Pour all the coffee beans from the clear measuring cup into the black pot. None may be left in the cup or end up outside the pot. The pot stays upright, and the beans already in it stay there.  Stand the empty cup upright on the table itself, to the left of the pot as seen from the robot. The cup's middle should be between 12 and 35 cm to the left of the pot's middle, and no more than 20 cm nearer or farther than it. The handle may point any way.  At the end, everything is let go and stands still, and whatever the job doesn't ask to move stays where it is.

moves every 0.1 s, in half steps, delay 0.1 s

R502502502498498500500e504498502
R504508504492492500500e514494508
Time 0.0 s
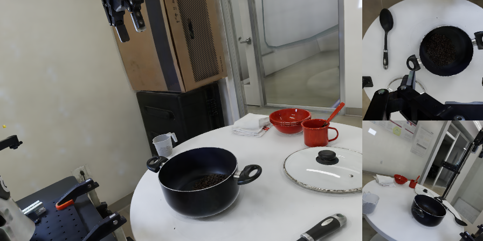C518 R475493385508600496442508581088e371408321

R510516510484484500500e531490517
R517526517472472499500e553484532
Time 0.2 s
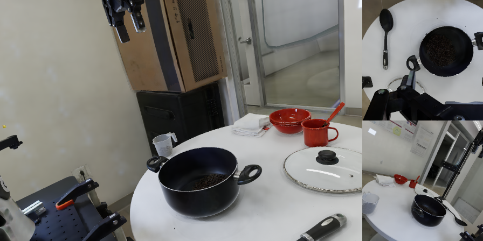C518 R475494385507600494440509580088e372407321

R527536529462460499500e577478546
R537544541452450499500e598476567
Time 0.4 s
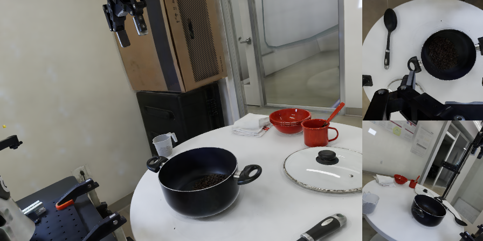C518 R475496385509599489436514576088e374407322

R544552557444440498500e615478588
R550560572436432500500e627484608
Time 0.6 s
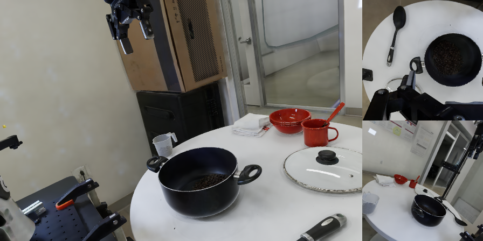C518 R477500388512597479427523565088e379405326

R553566590432424500500e634496626
R555576610428418498500e636510644
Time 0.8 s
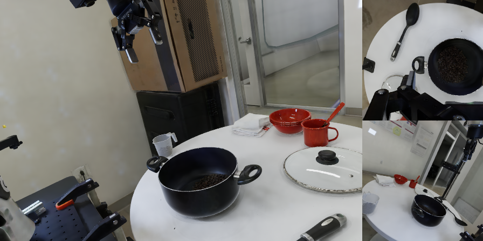C518 R480506394520591464416535541088e389404334

R552584632426412496500e629528662
R541596653424408494500e621548676
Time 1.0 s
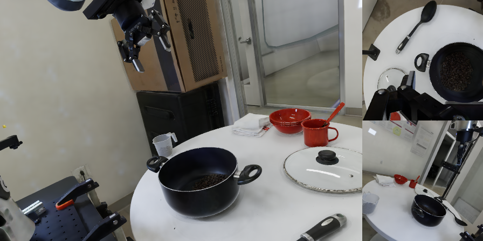C518 R482511400528586457411540521088e396404342

R529608673426404494500e606568685
R512622690428402492500e590588691
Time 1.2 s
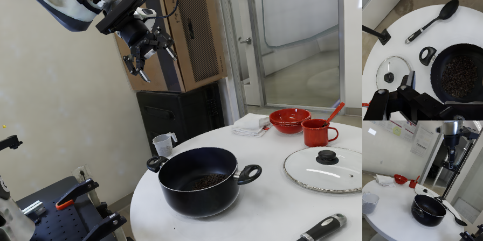C518 R484520414545574450411543483088e405408356

R492634704430402490500e570608692
R469646711434402486500e548626690
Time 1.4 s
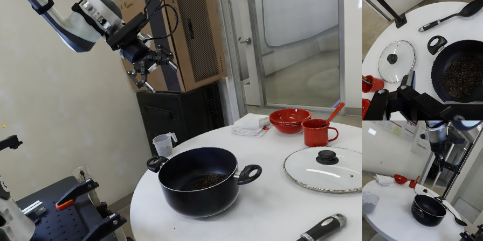C518 R483528424557566451418541461088e409412366

R443658712438404484500e528640681
R420666706442406484500e509652668
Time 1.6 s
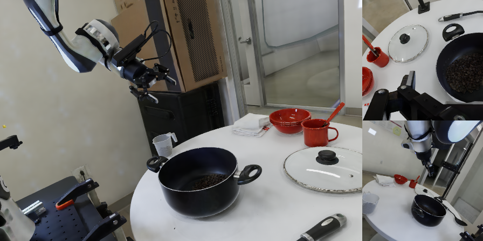C518 R479539439571557459433535434088e413420379

R400670693448410484500e491658652
R385670677454416485500e478660631
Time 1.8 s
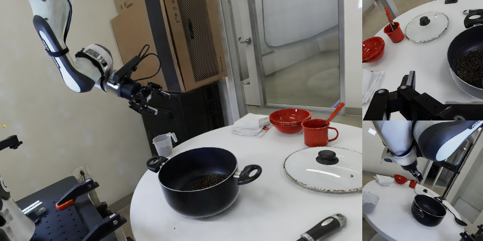C518 R469555457584548475460525412088e413432393

R375664654460422485500e469658613
R372656632466428485500e463650593
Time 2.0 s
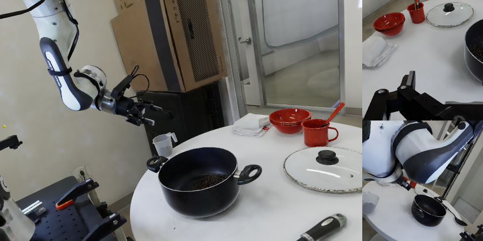C518 R459568469589544490481516403088e410443402

R375644610472436485500e460640573
R385626589476446487500e460626557
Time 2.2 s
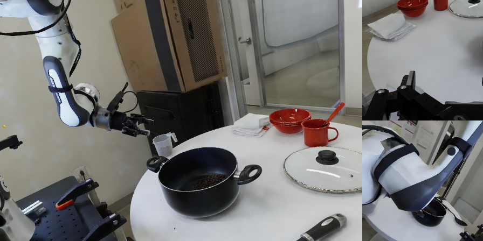C518 R451577475591541501496511401088e408450407

R402604569482456489500e465608543
R424578554486466490500e473586529
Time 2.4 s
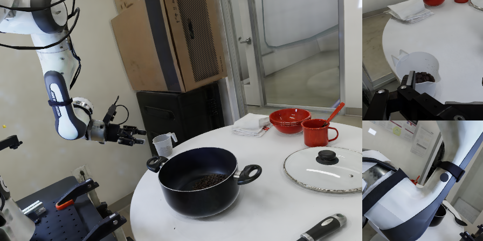C518 R439589481591540514513504401088e404461412

R453550541490478492500e481560517
R479524529494488494500e492538510
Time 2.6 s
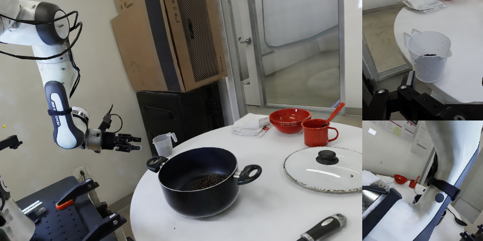C518 R433594483590539519521501402088e402465413

R495508522498494496500
R501498518
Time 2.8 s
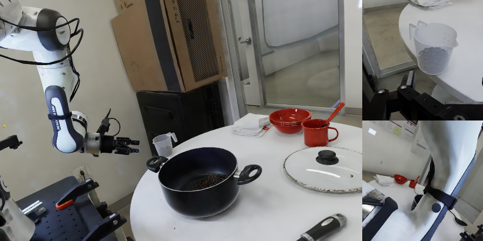C518 R432596484590538520522500402088e402467414

R502496514
R502498512
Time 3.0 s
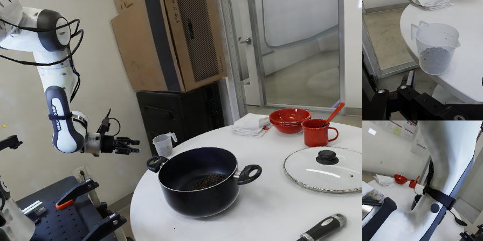C518 R433596485590538521522501402088e402468414

R502498510
R502500508
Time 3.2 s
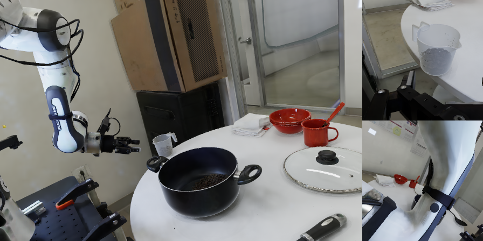C518 R433595486590538521523500403088e402468414

R500502504
hold
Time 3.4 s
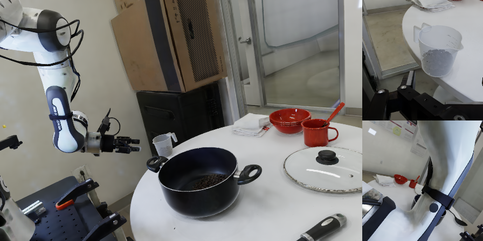C518 R433595486590537522523500403088e402468414

hold
hold
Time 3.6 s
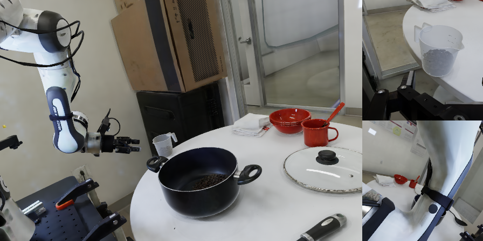C518 R433595486590537522523500403088e402468414

hold
hold
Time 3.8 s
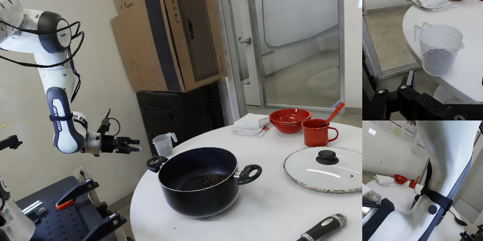C518 R433595486590537521523500403088e402469414

hold
R524516507500498500500
R546534513500496500500
R569544518
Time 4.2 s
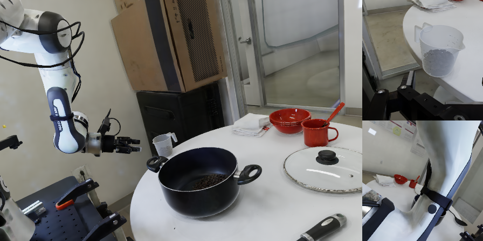C518 R434596487590537522524500403088e402469414

R583552523
R561542518
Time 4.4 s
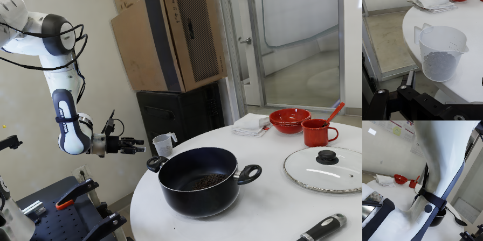C518 R439598487591536522524500403088e405472414

R551536520
R541530521
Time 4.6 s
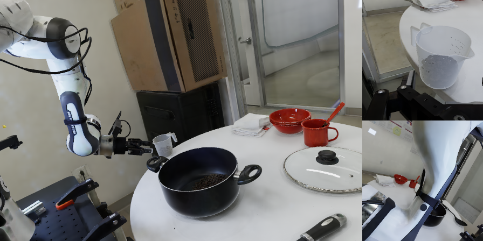C518 R445601488591536522523499403088e407474414

R527522521
R529522519
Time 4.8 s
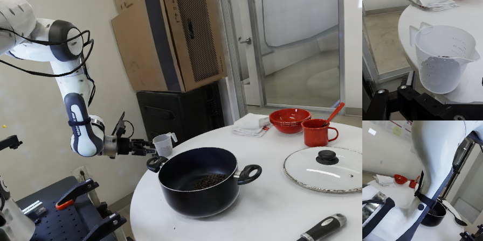C518 R448603489591536522523499403088e408476414

R529522517
R524520515
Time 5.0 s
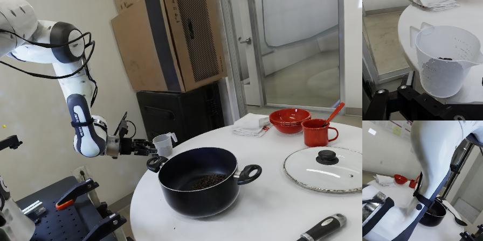C518 R450604490591536522523499403088e409478414

R524518515
R522518515500494504500
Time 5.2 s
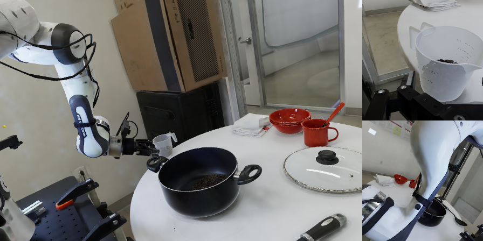C518 R452605490591536522523499403088e410479414

R518516513500494504500
R518516513
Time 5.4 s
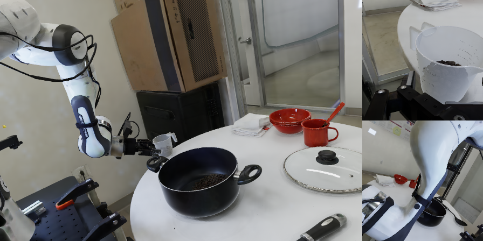C518 R454605491591536522524499403088e410480414

R518514511
R514514510
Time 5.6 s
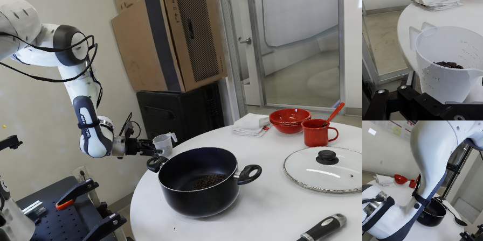C518 R455606491591536522524499403088e411480414

R514514510
R512514510
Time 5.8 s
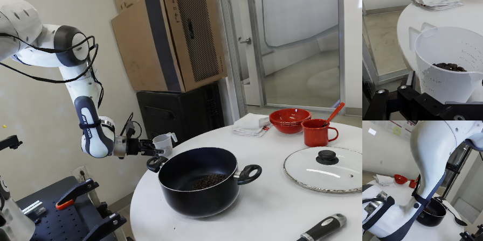C518 R456606492591536522524499403088e411480414

R510512510
R508510510
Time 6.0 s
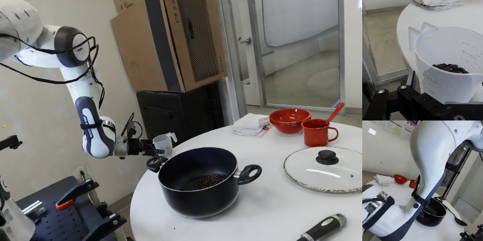C518 R457607492591536522524499403088e412481414

R504508508500496502460
R502508508500496502460
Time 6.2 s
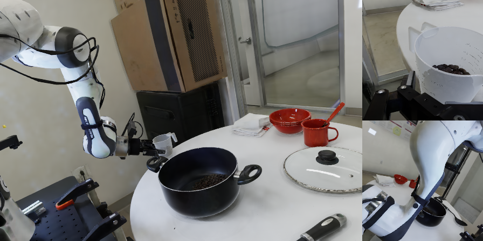C518 R457607492591536522524499403086e412481414

R500508506500496502460
R500506506500496502460
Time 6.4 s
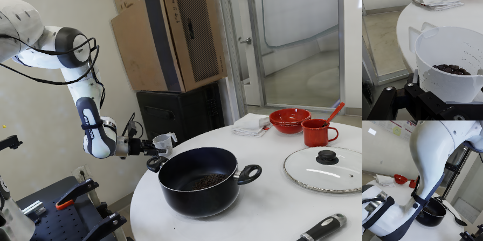C518 R457607492590536523524499403073e412482414

R500506506500498502460
R498506504500498502460
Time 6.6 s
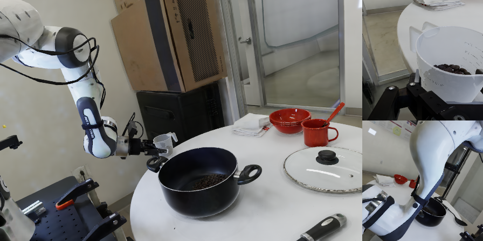C518 R458607493590536523525499403073e412482414

R496506502500498502460
R494506500
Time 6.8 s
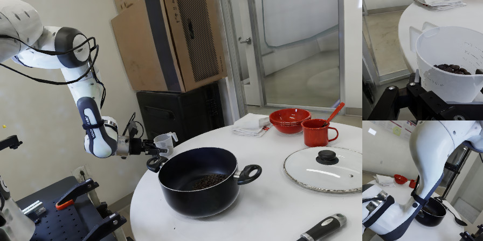C518 R458607493590536524526499403073e411482414

R494506498
R494506498
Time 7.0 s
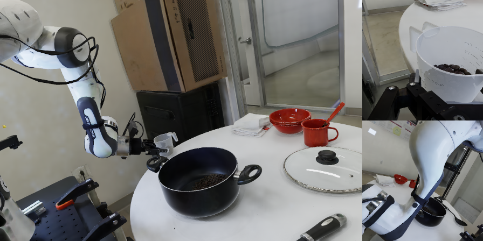C518 R458607493590536524526499403073e411482414

R494506496
R494506496
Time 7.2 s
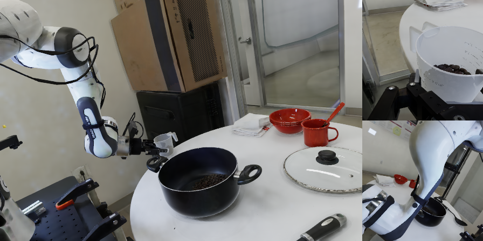C518 R458607493590536524526499403073e411482414

R494506496
R494506496
R494506496
R494506496
R494506496
R494506496
R494506496
R494506496
R494506496
R494506496
R494506496
R494506496
R496474494
R496440490
R499398472500510502490
R503356452500520500490
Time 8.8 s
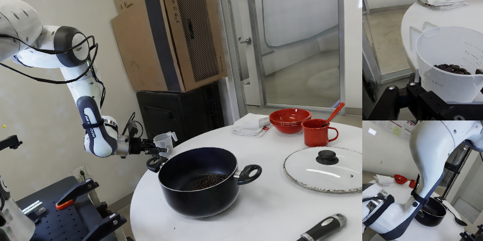C518 R458606494590537524526500404073e411480414

R506338426498532506490
R504366430496526504490
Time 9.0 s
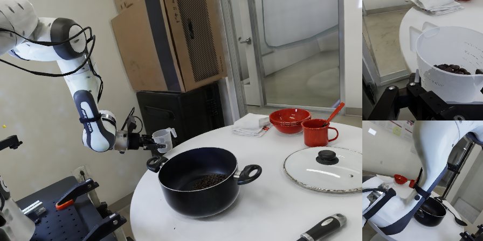C518 R458597492590538519520501402073e411472413

R505370414494528506490
R507386398494532514490
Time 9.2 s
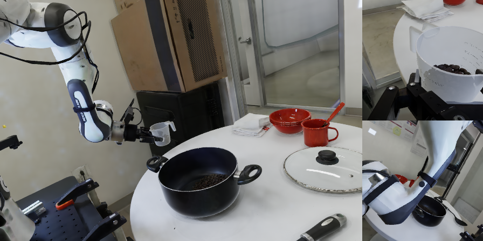C518 R458589490590541514514502401073e412464411

R508392384493536524490
R510398380495536530490
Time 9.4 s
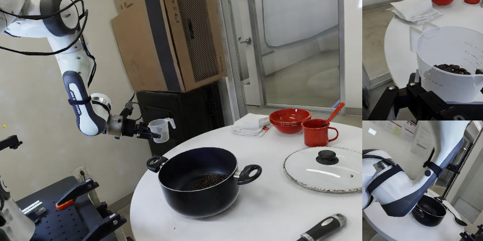C518 R458584484589546505505501400073e414458408

R510402378497534534490
R507422400497524524490
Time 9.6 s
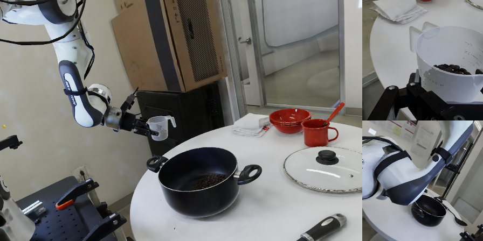C518 R459580478584554497496502400073e417451404

R503430398497524524490
R497438390499526528490
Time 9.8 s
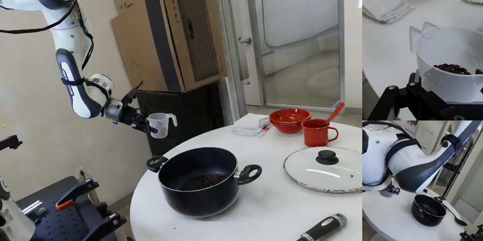C518 R460577474581559494491502400073e420446401

R493448406497520522490
R497444400499520524490
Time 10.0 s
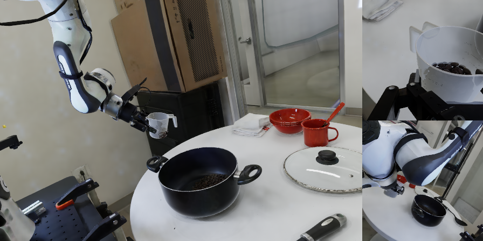C518 R460575468576565489484501401073e421442397

R497446390501522526490
R497450400499520520490
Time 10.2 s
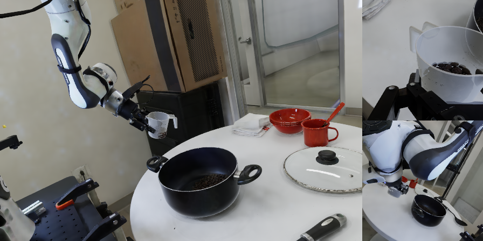C518 R460573462568571485478501403073e424437392

R499450392501520520490
R496454384503522522490
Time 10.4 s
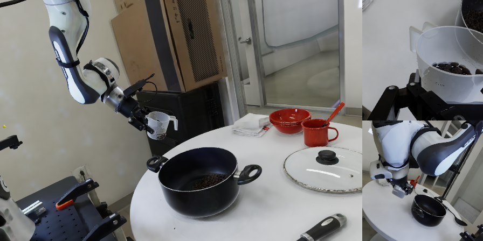C518 R461572458564575483473501404073e425434389

R493458392501520520490
R496460384503520522490
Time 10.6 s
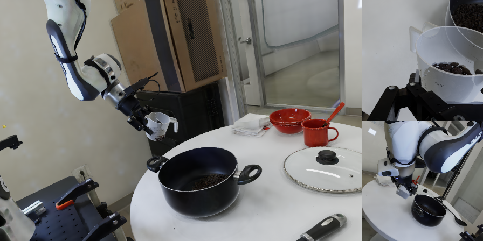C518 R461572453558579482468501405073e426430385

R494464380503520522490
R494466378503518520490
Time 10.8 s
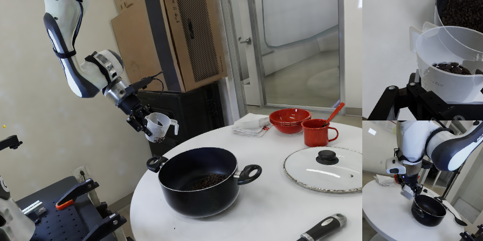C518 R461571446549585480461501408073e427426379

R494470384504516516490
R491472398502512512490
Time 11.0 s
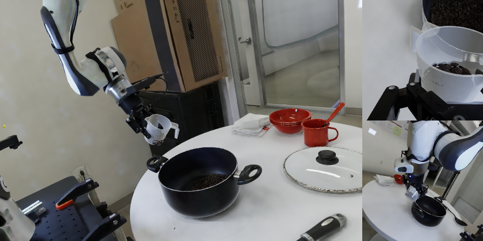C518 R461571441545587480458501409073e428424376

R489474410500510508490
R488476422498506506490
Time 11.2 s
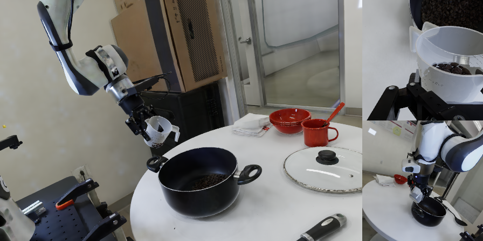C518 R461571434539590481454501411073e428422372

R488476432498504504490
R490476440496504504490
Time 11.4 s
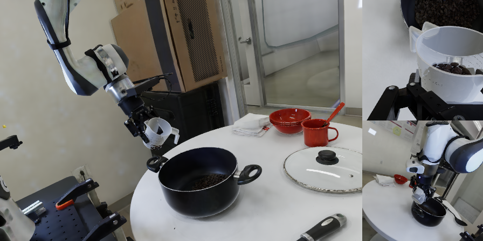C518 R461571432538591481453501412073e427421370

R494476442496504502490
R496476446
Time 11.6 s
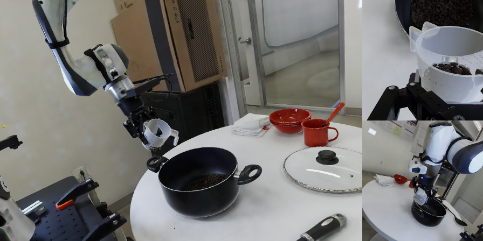C518 R460571430536592482452501412073e427420369

R496478446496504502490
R496478446
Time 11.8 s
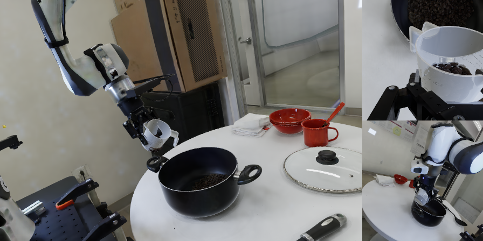C518 R460571429534592482451501413073e427419368

R498478450
R497476456494500498490
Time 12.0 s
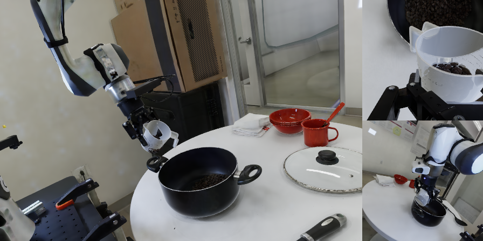C518 R460572427533593482450501413073e427419367

R497476462494500498490
R497476464492500498490
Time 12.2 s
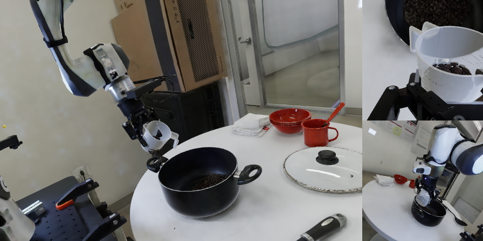C518 R460571427532593483450501414073e427419367

R497476466492500496490
R497476466492500496490
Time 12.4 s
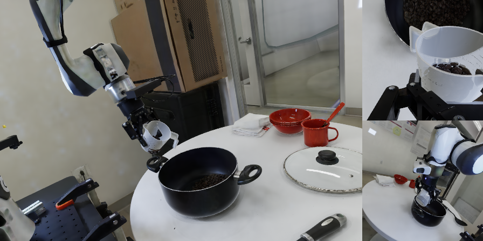C518 R460571426532593482450501414073e427419367

R499478468494500496490
R501480476494500496490
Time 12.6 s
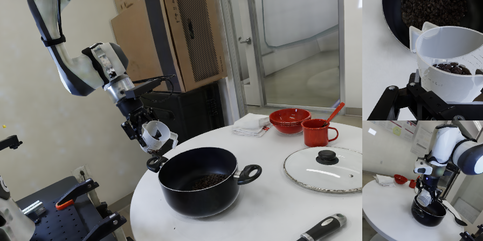C518 R459570424532593481450500414073e426417366

R502486486
R502494494
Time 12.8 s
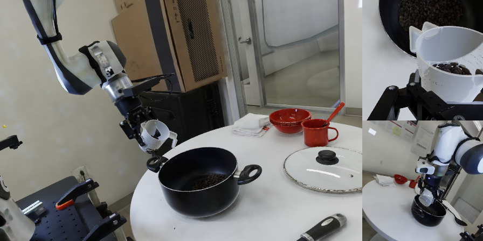C518 R460569423533592480450500414073e424416365

R500500502
R500504504
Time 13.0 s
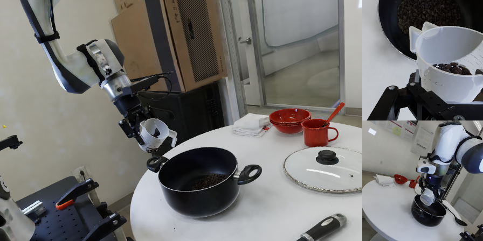C518 R460568422534592480450499413073e423416364

R500506504
R500506504
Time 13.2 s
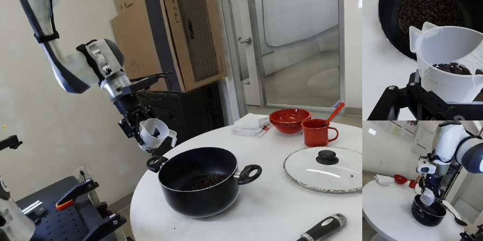C518 R460568422534592479450499413073e423416364

R500506504
R500506504
R500506504
R500506504
R500506504
R506506502510500514490
R510506500517500529490
R516502496525500541490
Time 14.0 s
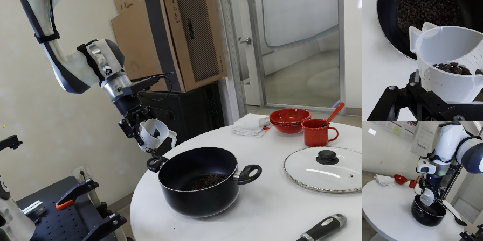C518 R460568422529594481449499414073e425416363

R518498491529498545490
R518496487531498547490
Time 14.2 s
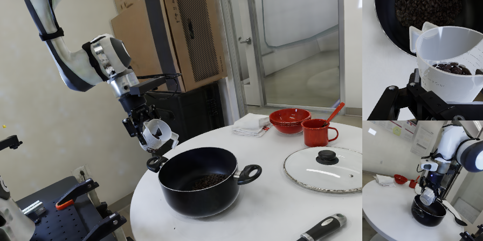C518 R461568422520597485449498414073e426416360

R514494488531498545490
R512494490533496545490
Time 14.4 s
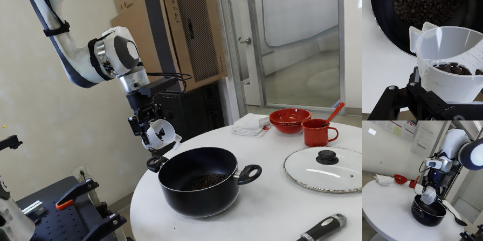C518 R463568420508599492449497414073e429416356

R512494494533496545490
R516496496533498545490
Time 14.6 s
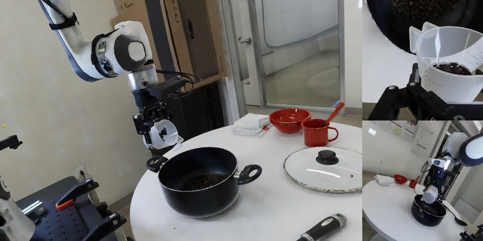C518 R465567419493600501449497414073e433416349

R518498495533498545490
R522498499533498547490
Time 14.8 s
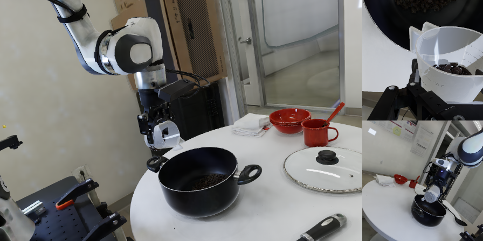C518 R466566416482598508449498414073e438418342

R524498505533498549490
R528500507534498551490
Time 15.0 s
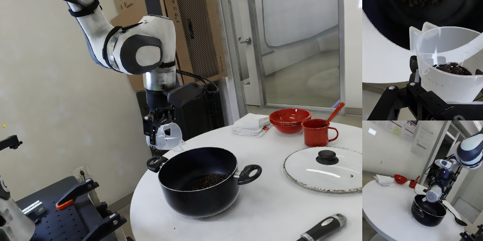C518 R468566415471595514450498414073e443422335

R528500509534500551490
R528504511533500549490
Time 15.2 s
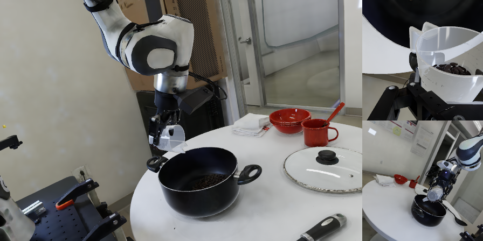C518 R470566413460589521450498413073e449427328

R524504513531500545490
R520506513527500537490
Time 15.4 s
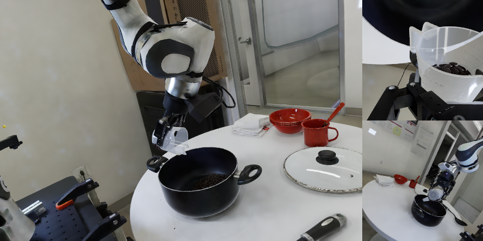C518 R472566413450582527450498413073e454434322

R514506514519500527490
R512506510515498522490
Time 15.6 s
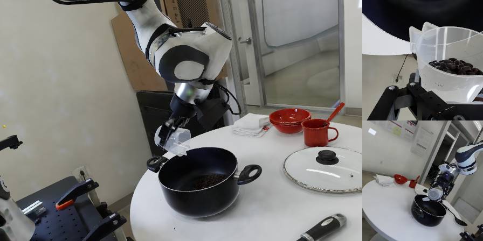C518 R473566413445578531450499414073e457438318

R512508504513498522490
R514510498513498524490
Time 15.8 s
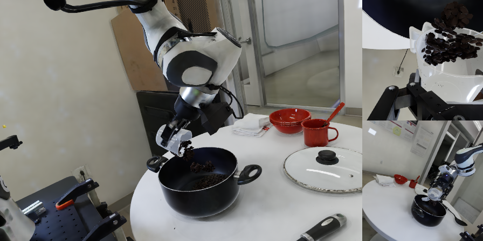C518 R473566414441573534450500414073e459442316

R516512494513498524490
R514514494509498518490
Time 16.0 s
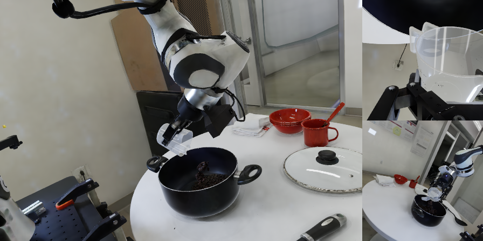C518 R474565414436568537450500413073e461446314

R508516496506498512490
R504514498502498506490
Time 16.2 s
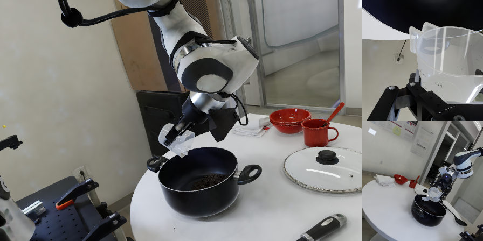C518 R475566414434564539450500414073e462449313

R500512498
R498510496
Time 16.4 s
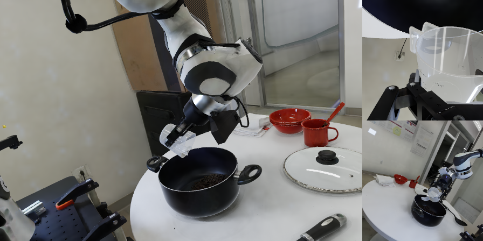C518 R476566414434563540449501414073e463451313

R498510494
R500510494
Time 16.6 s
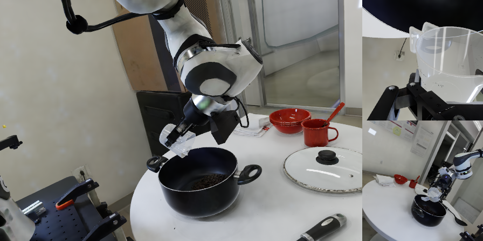C518 R475566414433563539450500414073e463451313

R500510496
R500508500
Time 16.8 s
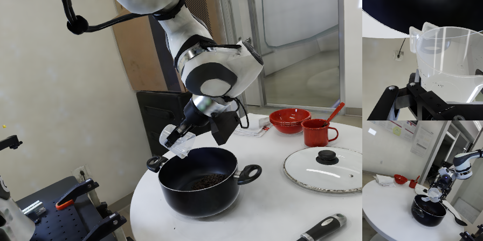C518 R475567413433563539450500413073e463451313

R500504500
hold
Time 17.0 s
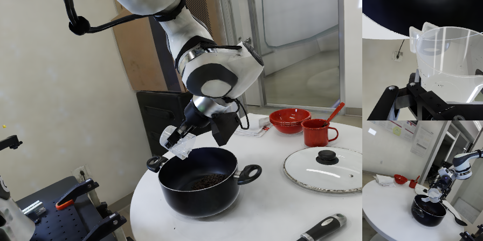C518 R475568413433563538451500413073e463451314

hold
hold
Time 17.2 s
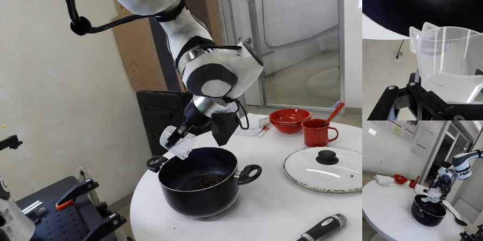C518 R475568413433563538451500413073e463451314

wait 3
R500492516492500486490
R499488534485500474490
R498484550477500459490
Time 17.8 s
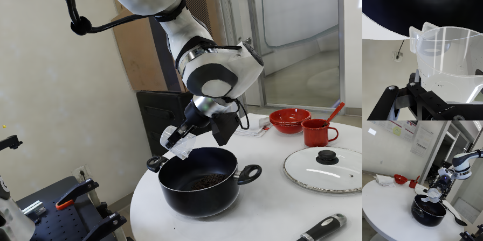C518 R476568415434565538450501413073e463450315

R492482554467500451490
R488482550464500445490
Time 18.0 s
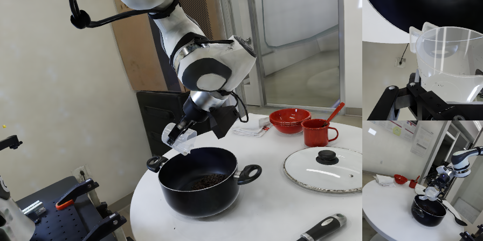C518 R477567421441572535450501413073e462446320

R489482542462500443490
R491486536464500443490
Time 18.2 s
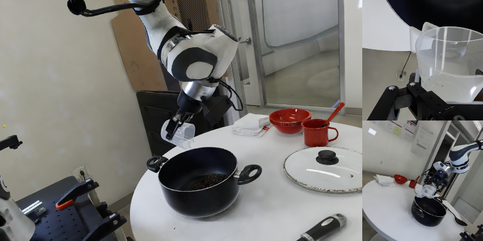C518 R476565426450581529451501413073e459440327

R495488532464502443490
R501494528466504443490
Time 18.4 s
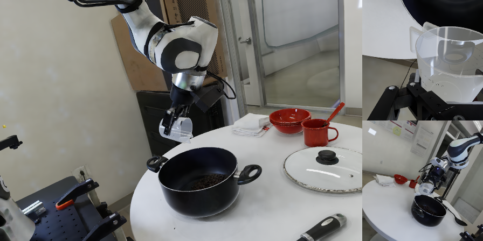C518 R475564431460589522452500412073e455434334

R505496528468504443490
R505498530470504443490
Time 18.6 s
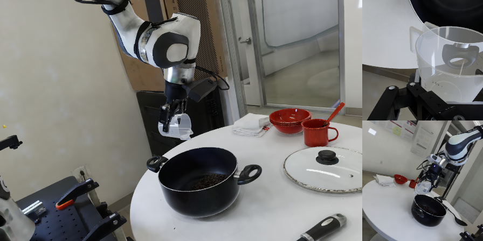C518 R475564434471595514452498412073e451430342

R505498532470504443490
R503500534472504443490
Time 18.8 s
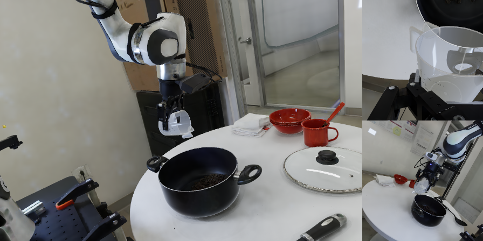C518 R475565437484599506452497412073e446426350

R503500538474504445490
R505504540478504445490
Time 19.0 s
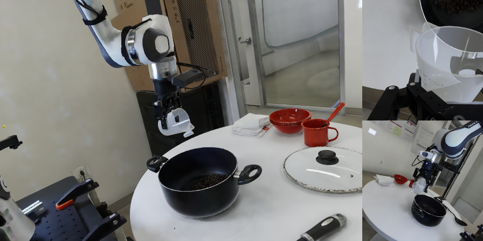C518 R475565439494600500452497412073e443425356

R505510542478504447490
R505518536476504449490
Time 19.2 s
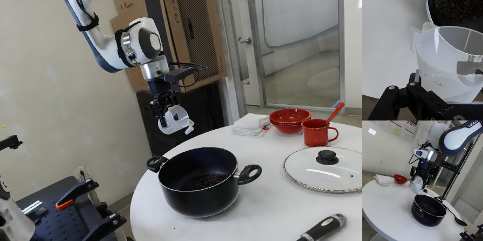C518 R475565443511599492452498412073e437424364

R505524536475506451490
R505532538475504451490
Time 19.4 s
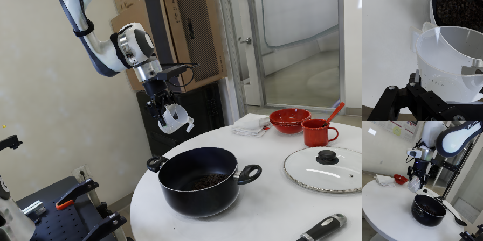C518 R475565445520597486452498412073e435424369

R503546542477504453490
R503560542477504453490
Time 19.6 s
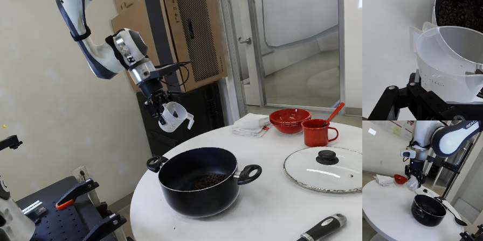C518 R475564448535591478451498413073e431426376

R503570542477502453490
R503580540477502453490
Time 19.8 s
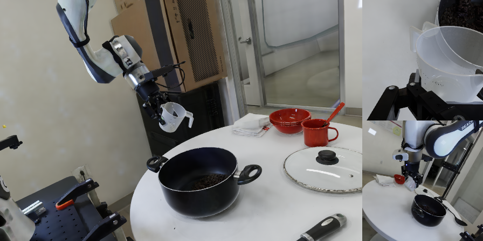C518 R475566450543586473451498413073e430429380

R503586538477502453490
R505592536477502453490
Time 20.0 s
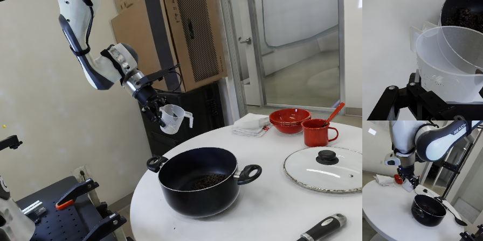C518 R475569453555576466450497413073e427436389

R505596536477500453490
R507604534477500451490
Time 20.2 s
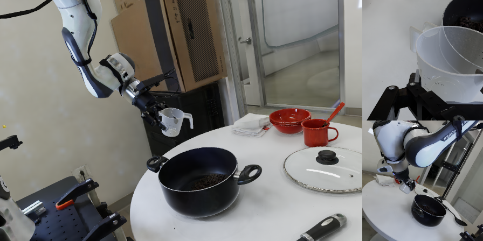C518 R475573455563567461450497414073e425443396

R507610532477498451490
R507620528479498453490
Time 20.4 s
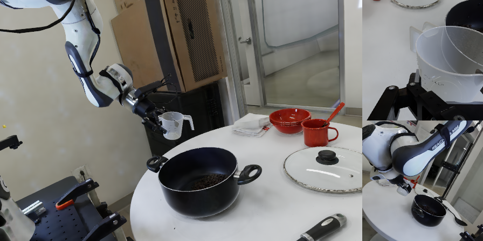C518 R475577457571556457449497414073e421452403

R507630526481498455490
R507610518487498468490
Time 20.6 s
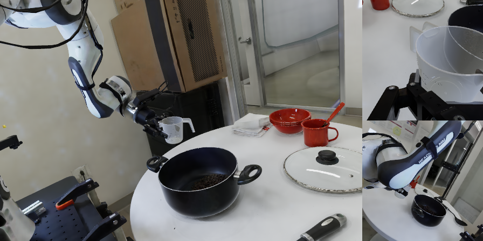C518 R475583459576545454450497414073e417462409

R510608514495500480490
R510600508500500490490
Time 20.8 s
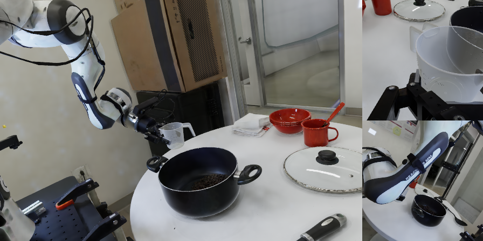C518 R474589460579538453450497414073e415471412

R514592504502500494490
R512584500
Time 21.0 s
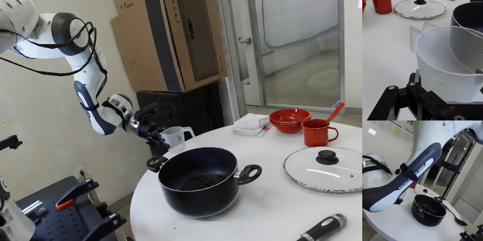C518 R475593461579538452449498414073e414477413

R508576498
R504572496
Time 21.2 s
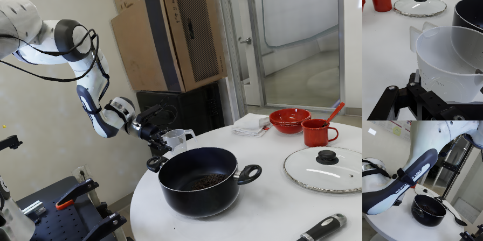C518 R476596462579538452448499414073e414480413

R502566494
R500564492
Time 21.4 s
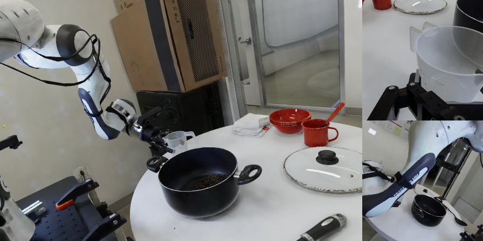C518 R476597462579538452448499414073e414482413

R500562490
R502562490
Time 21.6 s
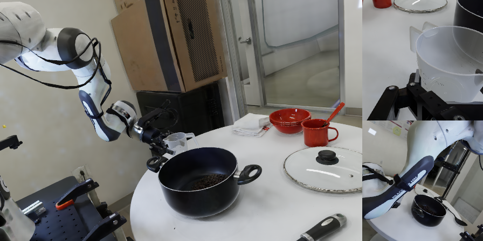C518 R476599462579538452448499415073e414484413

R502562488
R502558488
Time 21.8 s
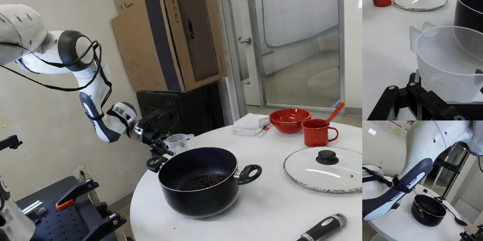C518 R476601462579538452448499415073e414486413

R502552488
R502546488
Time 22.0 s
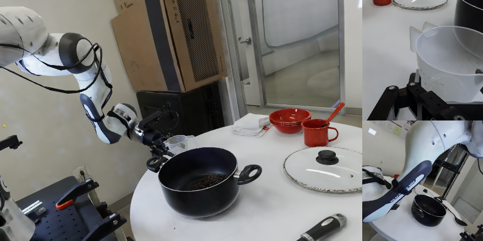C518 R476601462579538452448499415073e414487413

R502542488
R502540486
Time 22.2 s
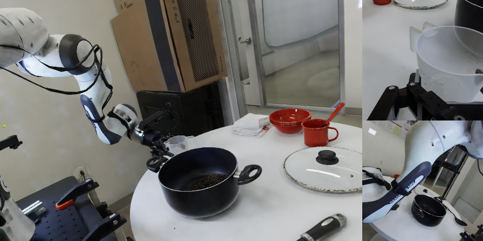C518 R476602462579538452448499414073e414488413

R500538488
R500530490
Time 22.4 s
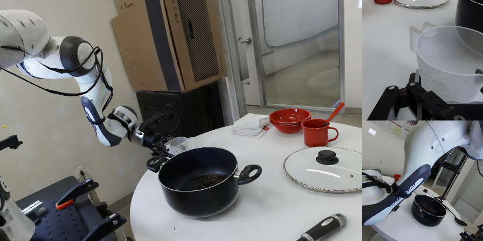C518 R476605461580536452450498414073e413490413

R500516496
R500506502
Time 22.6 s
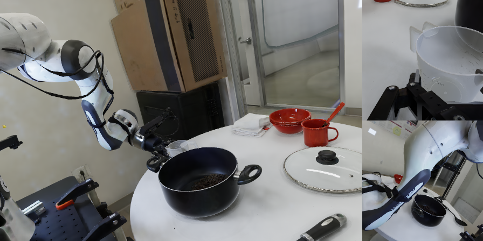C518 R476607460581536453450498413073e413491413

R498500504
hold
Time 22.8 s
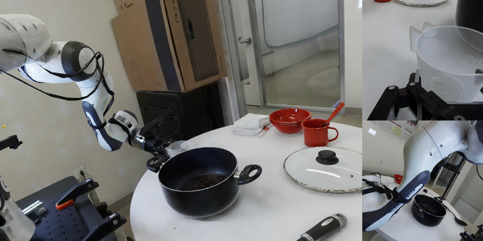C518 R476607461581535453450499413073e413492413

hold
R496502498
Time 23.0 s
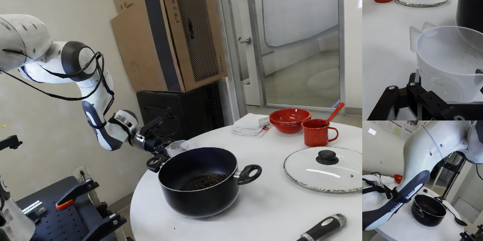C518 R476607461581536453450499413073e413492413

hold
hold
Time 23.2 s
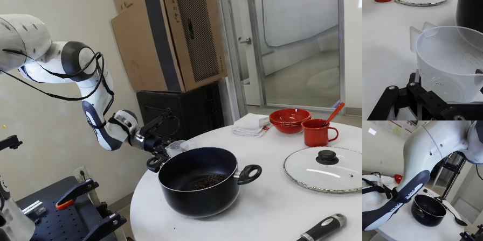C518 R476607461581536453450500414073e414492413

hold
hold
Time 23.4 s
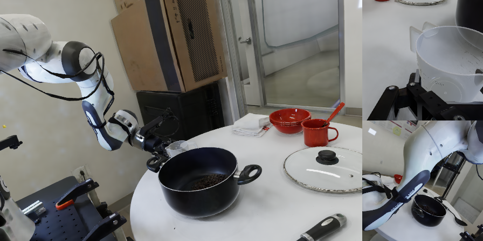C518 R476607461580537453450500414073e414492413

hold
hold
R498498498500500500516
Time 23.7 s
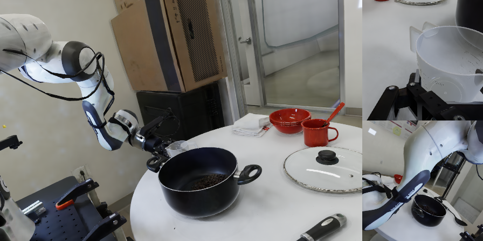C518 R476607461580537453449500414073e414492413

R498498498500500500516
R492494502500500500516
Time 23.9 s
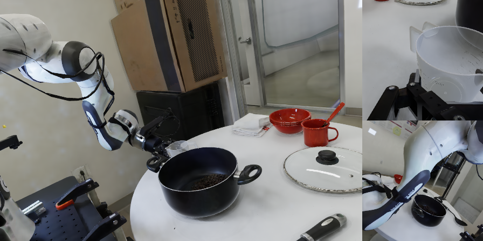C518 R476607461580537453449500414076e414492413

R486492506500500500510
R463480519
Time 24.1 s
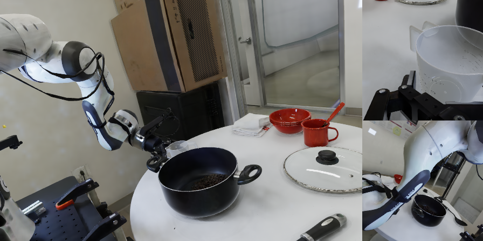C518 R475607461580537453450499414089e414492413

R445466530
R451466527
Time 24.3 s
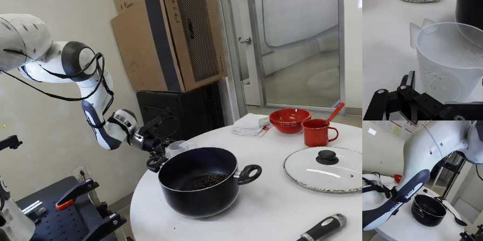C518 R472607463580539454450500413089e413491413

R439444532
R429430536
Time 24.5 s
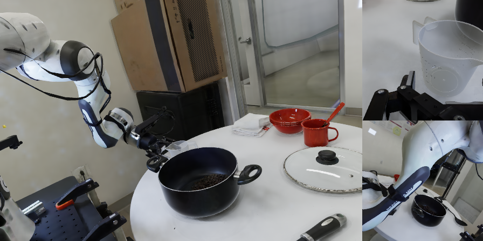C518 R469605466580539455451500413089e411490414

R425402536496504496500
R427376534496504498500
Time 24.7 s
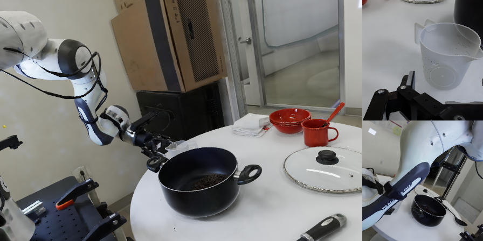C518 R465601468580539455451501413089e410488414

R449400520494502498500
R472432503494502500500
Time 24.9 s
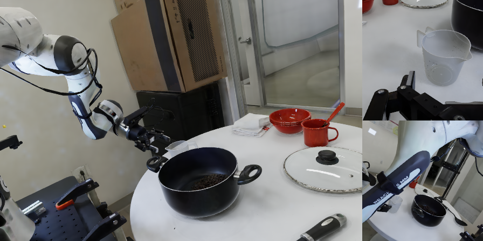C518 R458591473581539455451502413089e407483415

R490468488492502500500
R499488480490502500500
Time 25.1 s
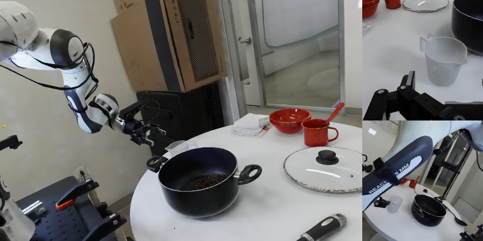C518 R457588474581539456451503413089e406481415

R501494478490502498500
R501494482492502498500
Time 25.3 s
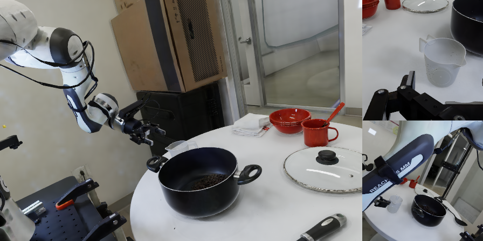C518 R457588473581538455451502413089e406480415

R500492488494502500500
R500492496
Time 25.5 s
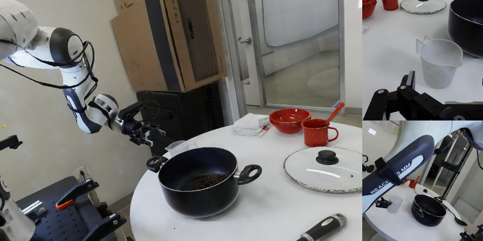C518 R457588472580538454450500413089e406480415

R500490500
R500492504
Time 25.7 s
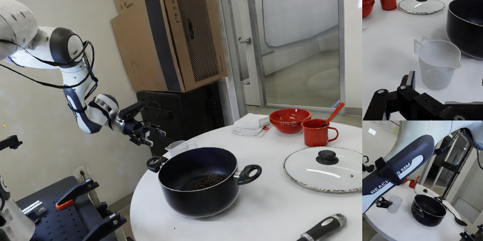C518 R457588471580538453450499414089e406480415

R498494504
R498496504
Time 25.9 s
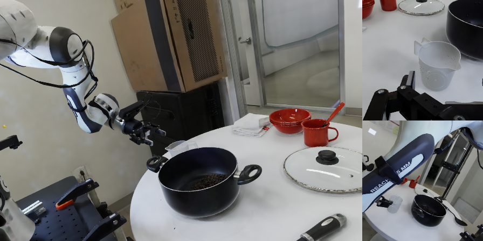C518 R457587472580537453450499414089e406480415

hold
hold
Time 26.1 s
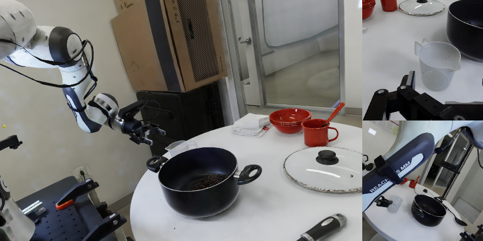C518 R457587472580537453450499413089e406480415

hold
hold
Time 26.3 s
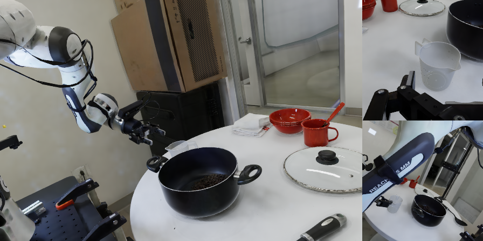C518 R457587472580537453450499413089e406480415

hold
hold
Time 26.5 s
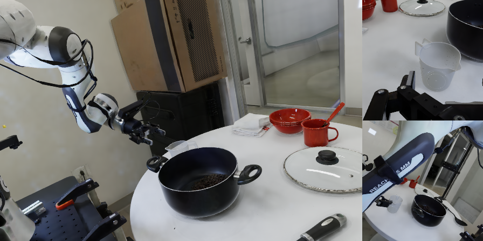C518 R457587472580537453450499413089e406480415

hold
hold
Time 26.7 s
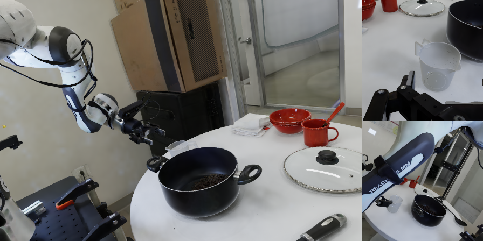C518 R457587472580537453450499413089e406480415

hold
hold
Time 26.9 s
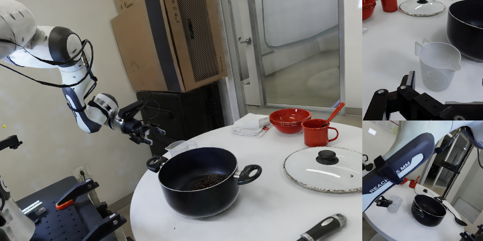C518 R457587472580537453450499413089e406480415

hold
hold
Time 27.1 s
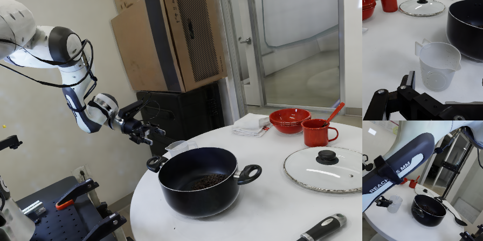C518 R457587472580537453450499413089e406480415

hold
hold
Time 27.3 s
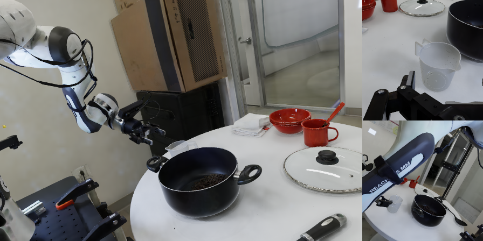C518 R457587472580537453450499413089e406480415

done
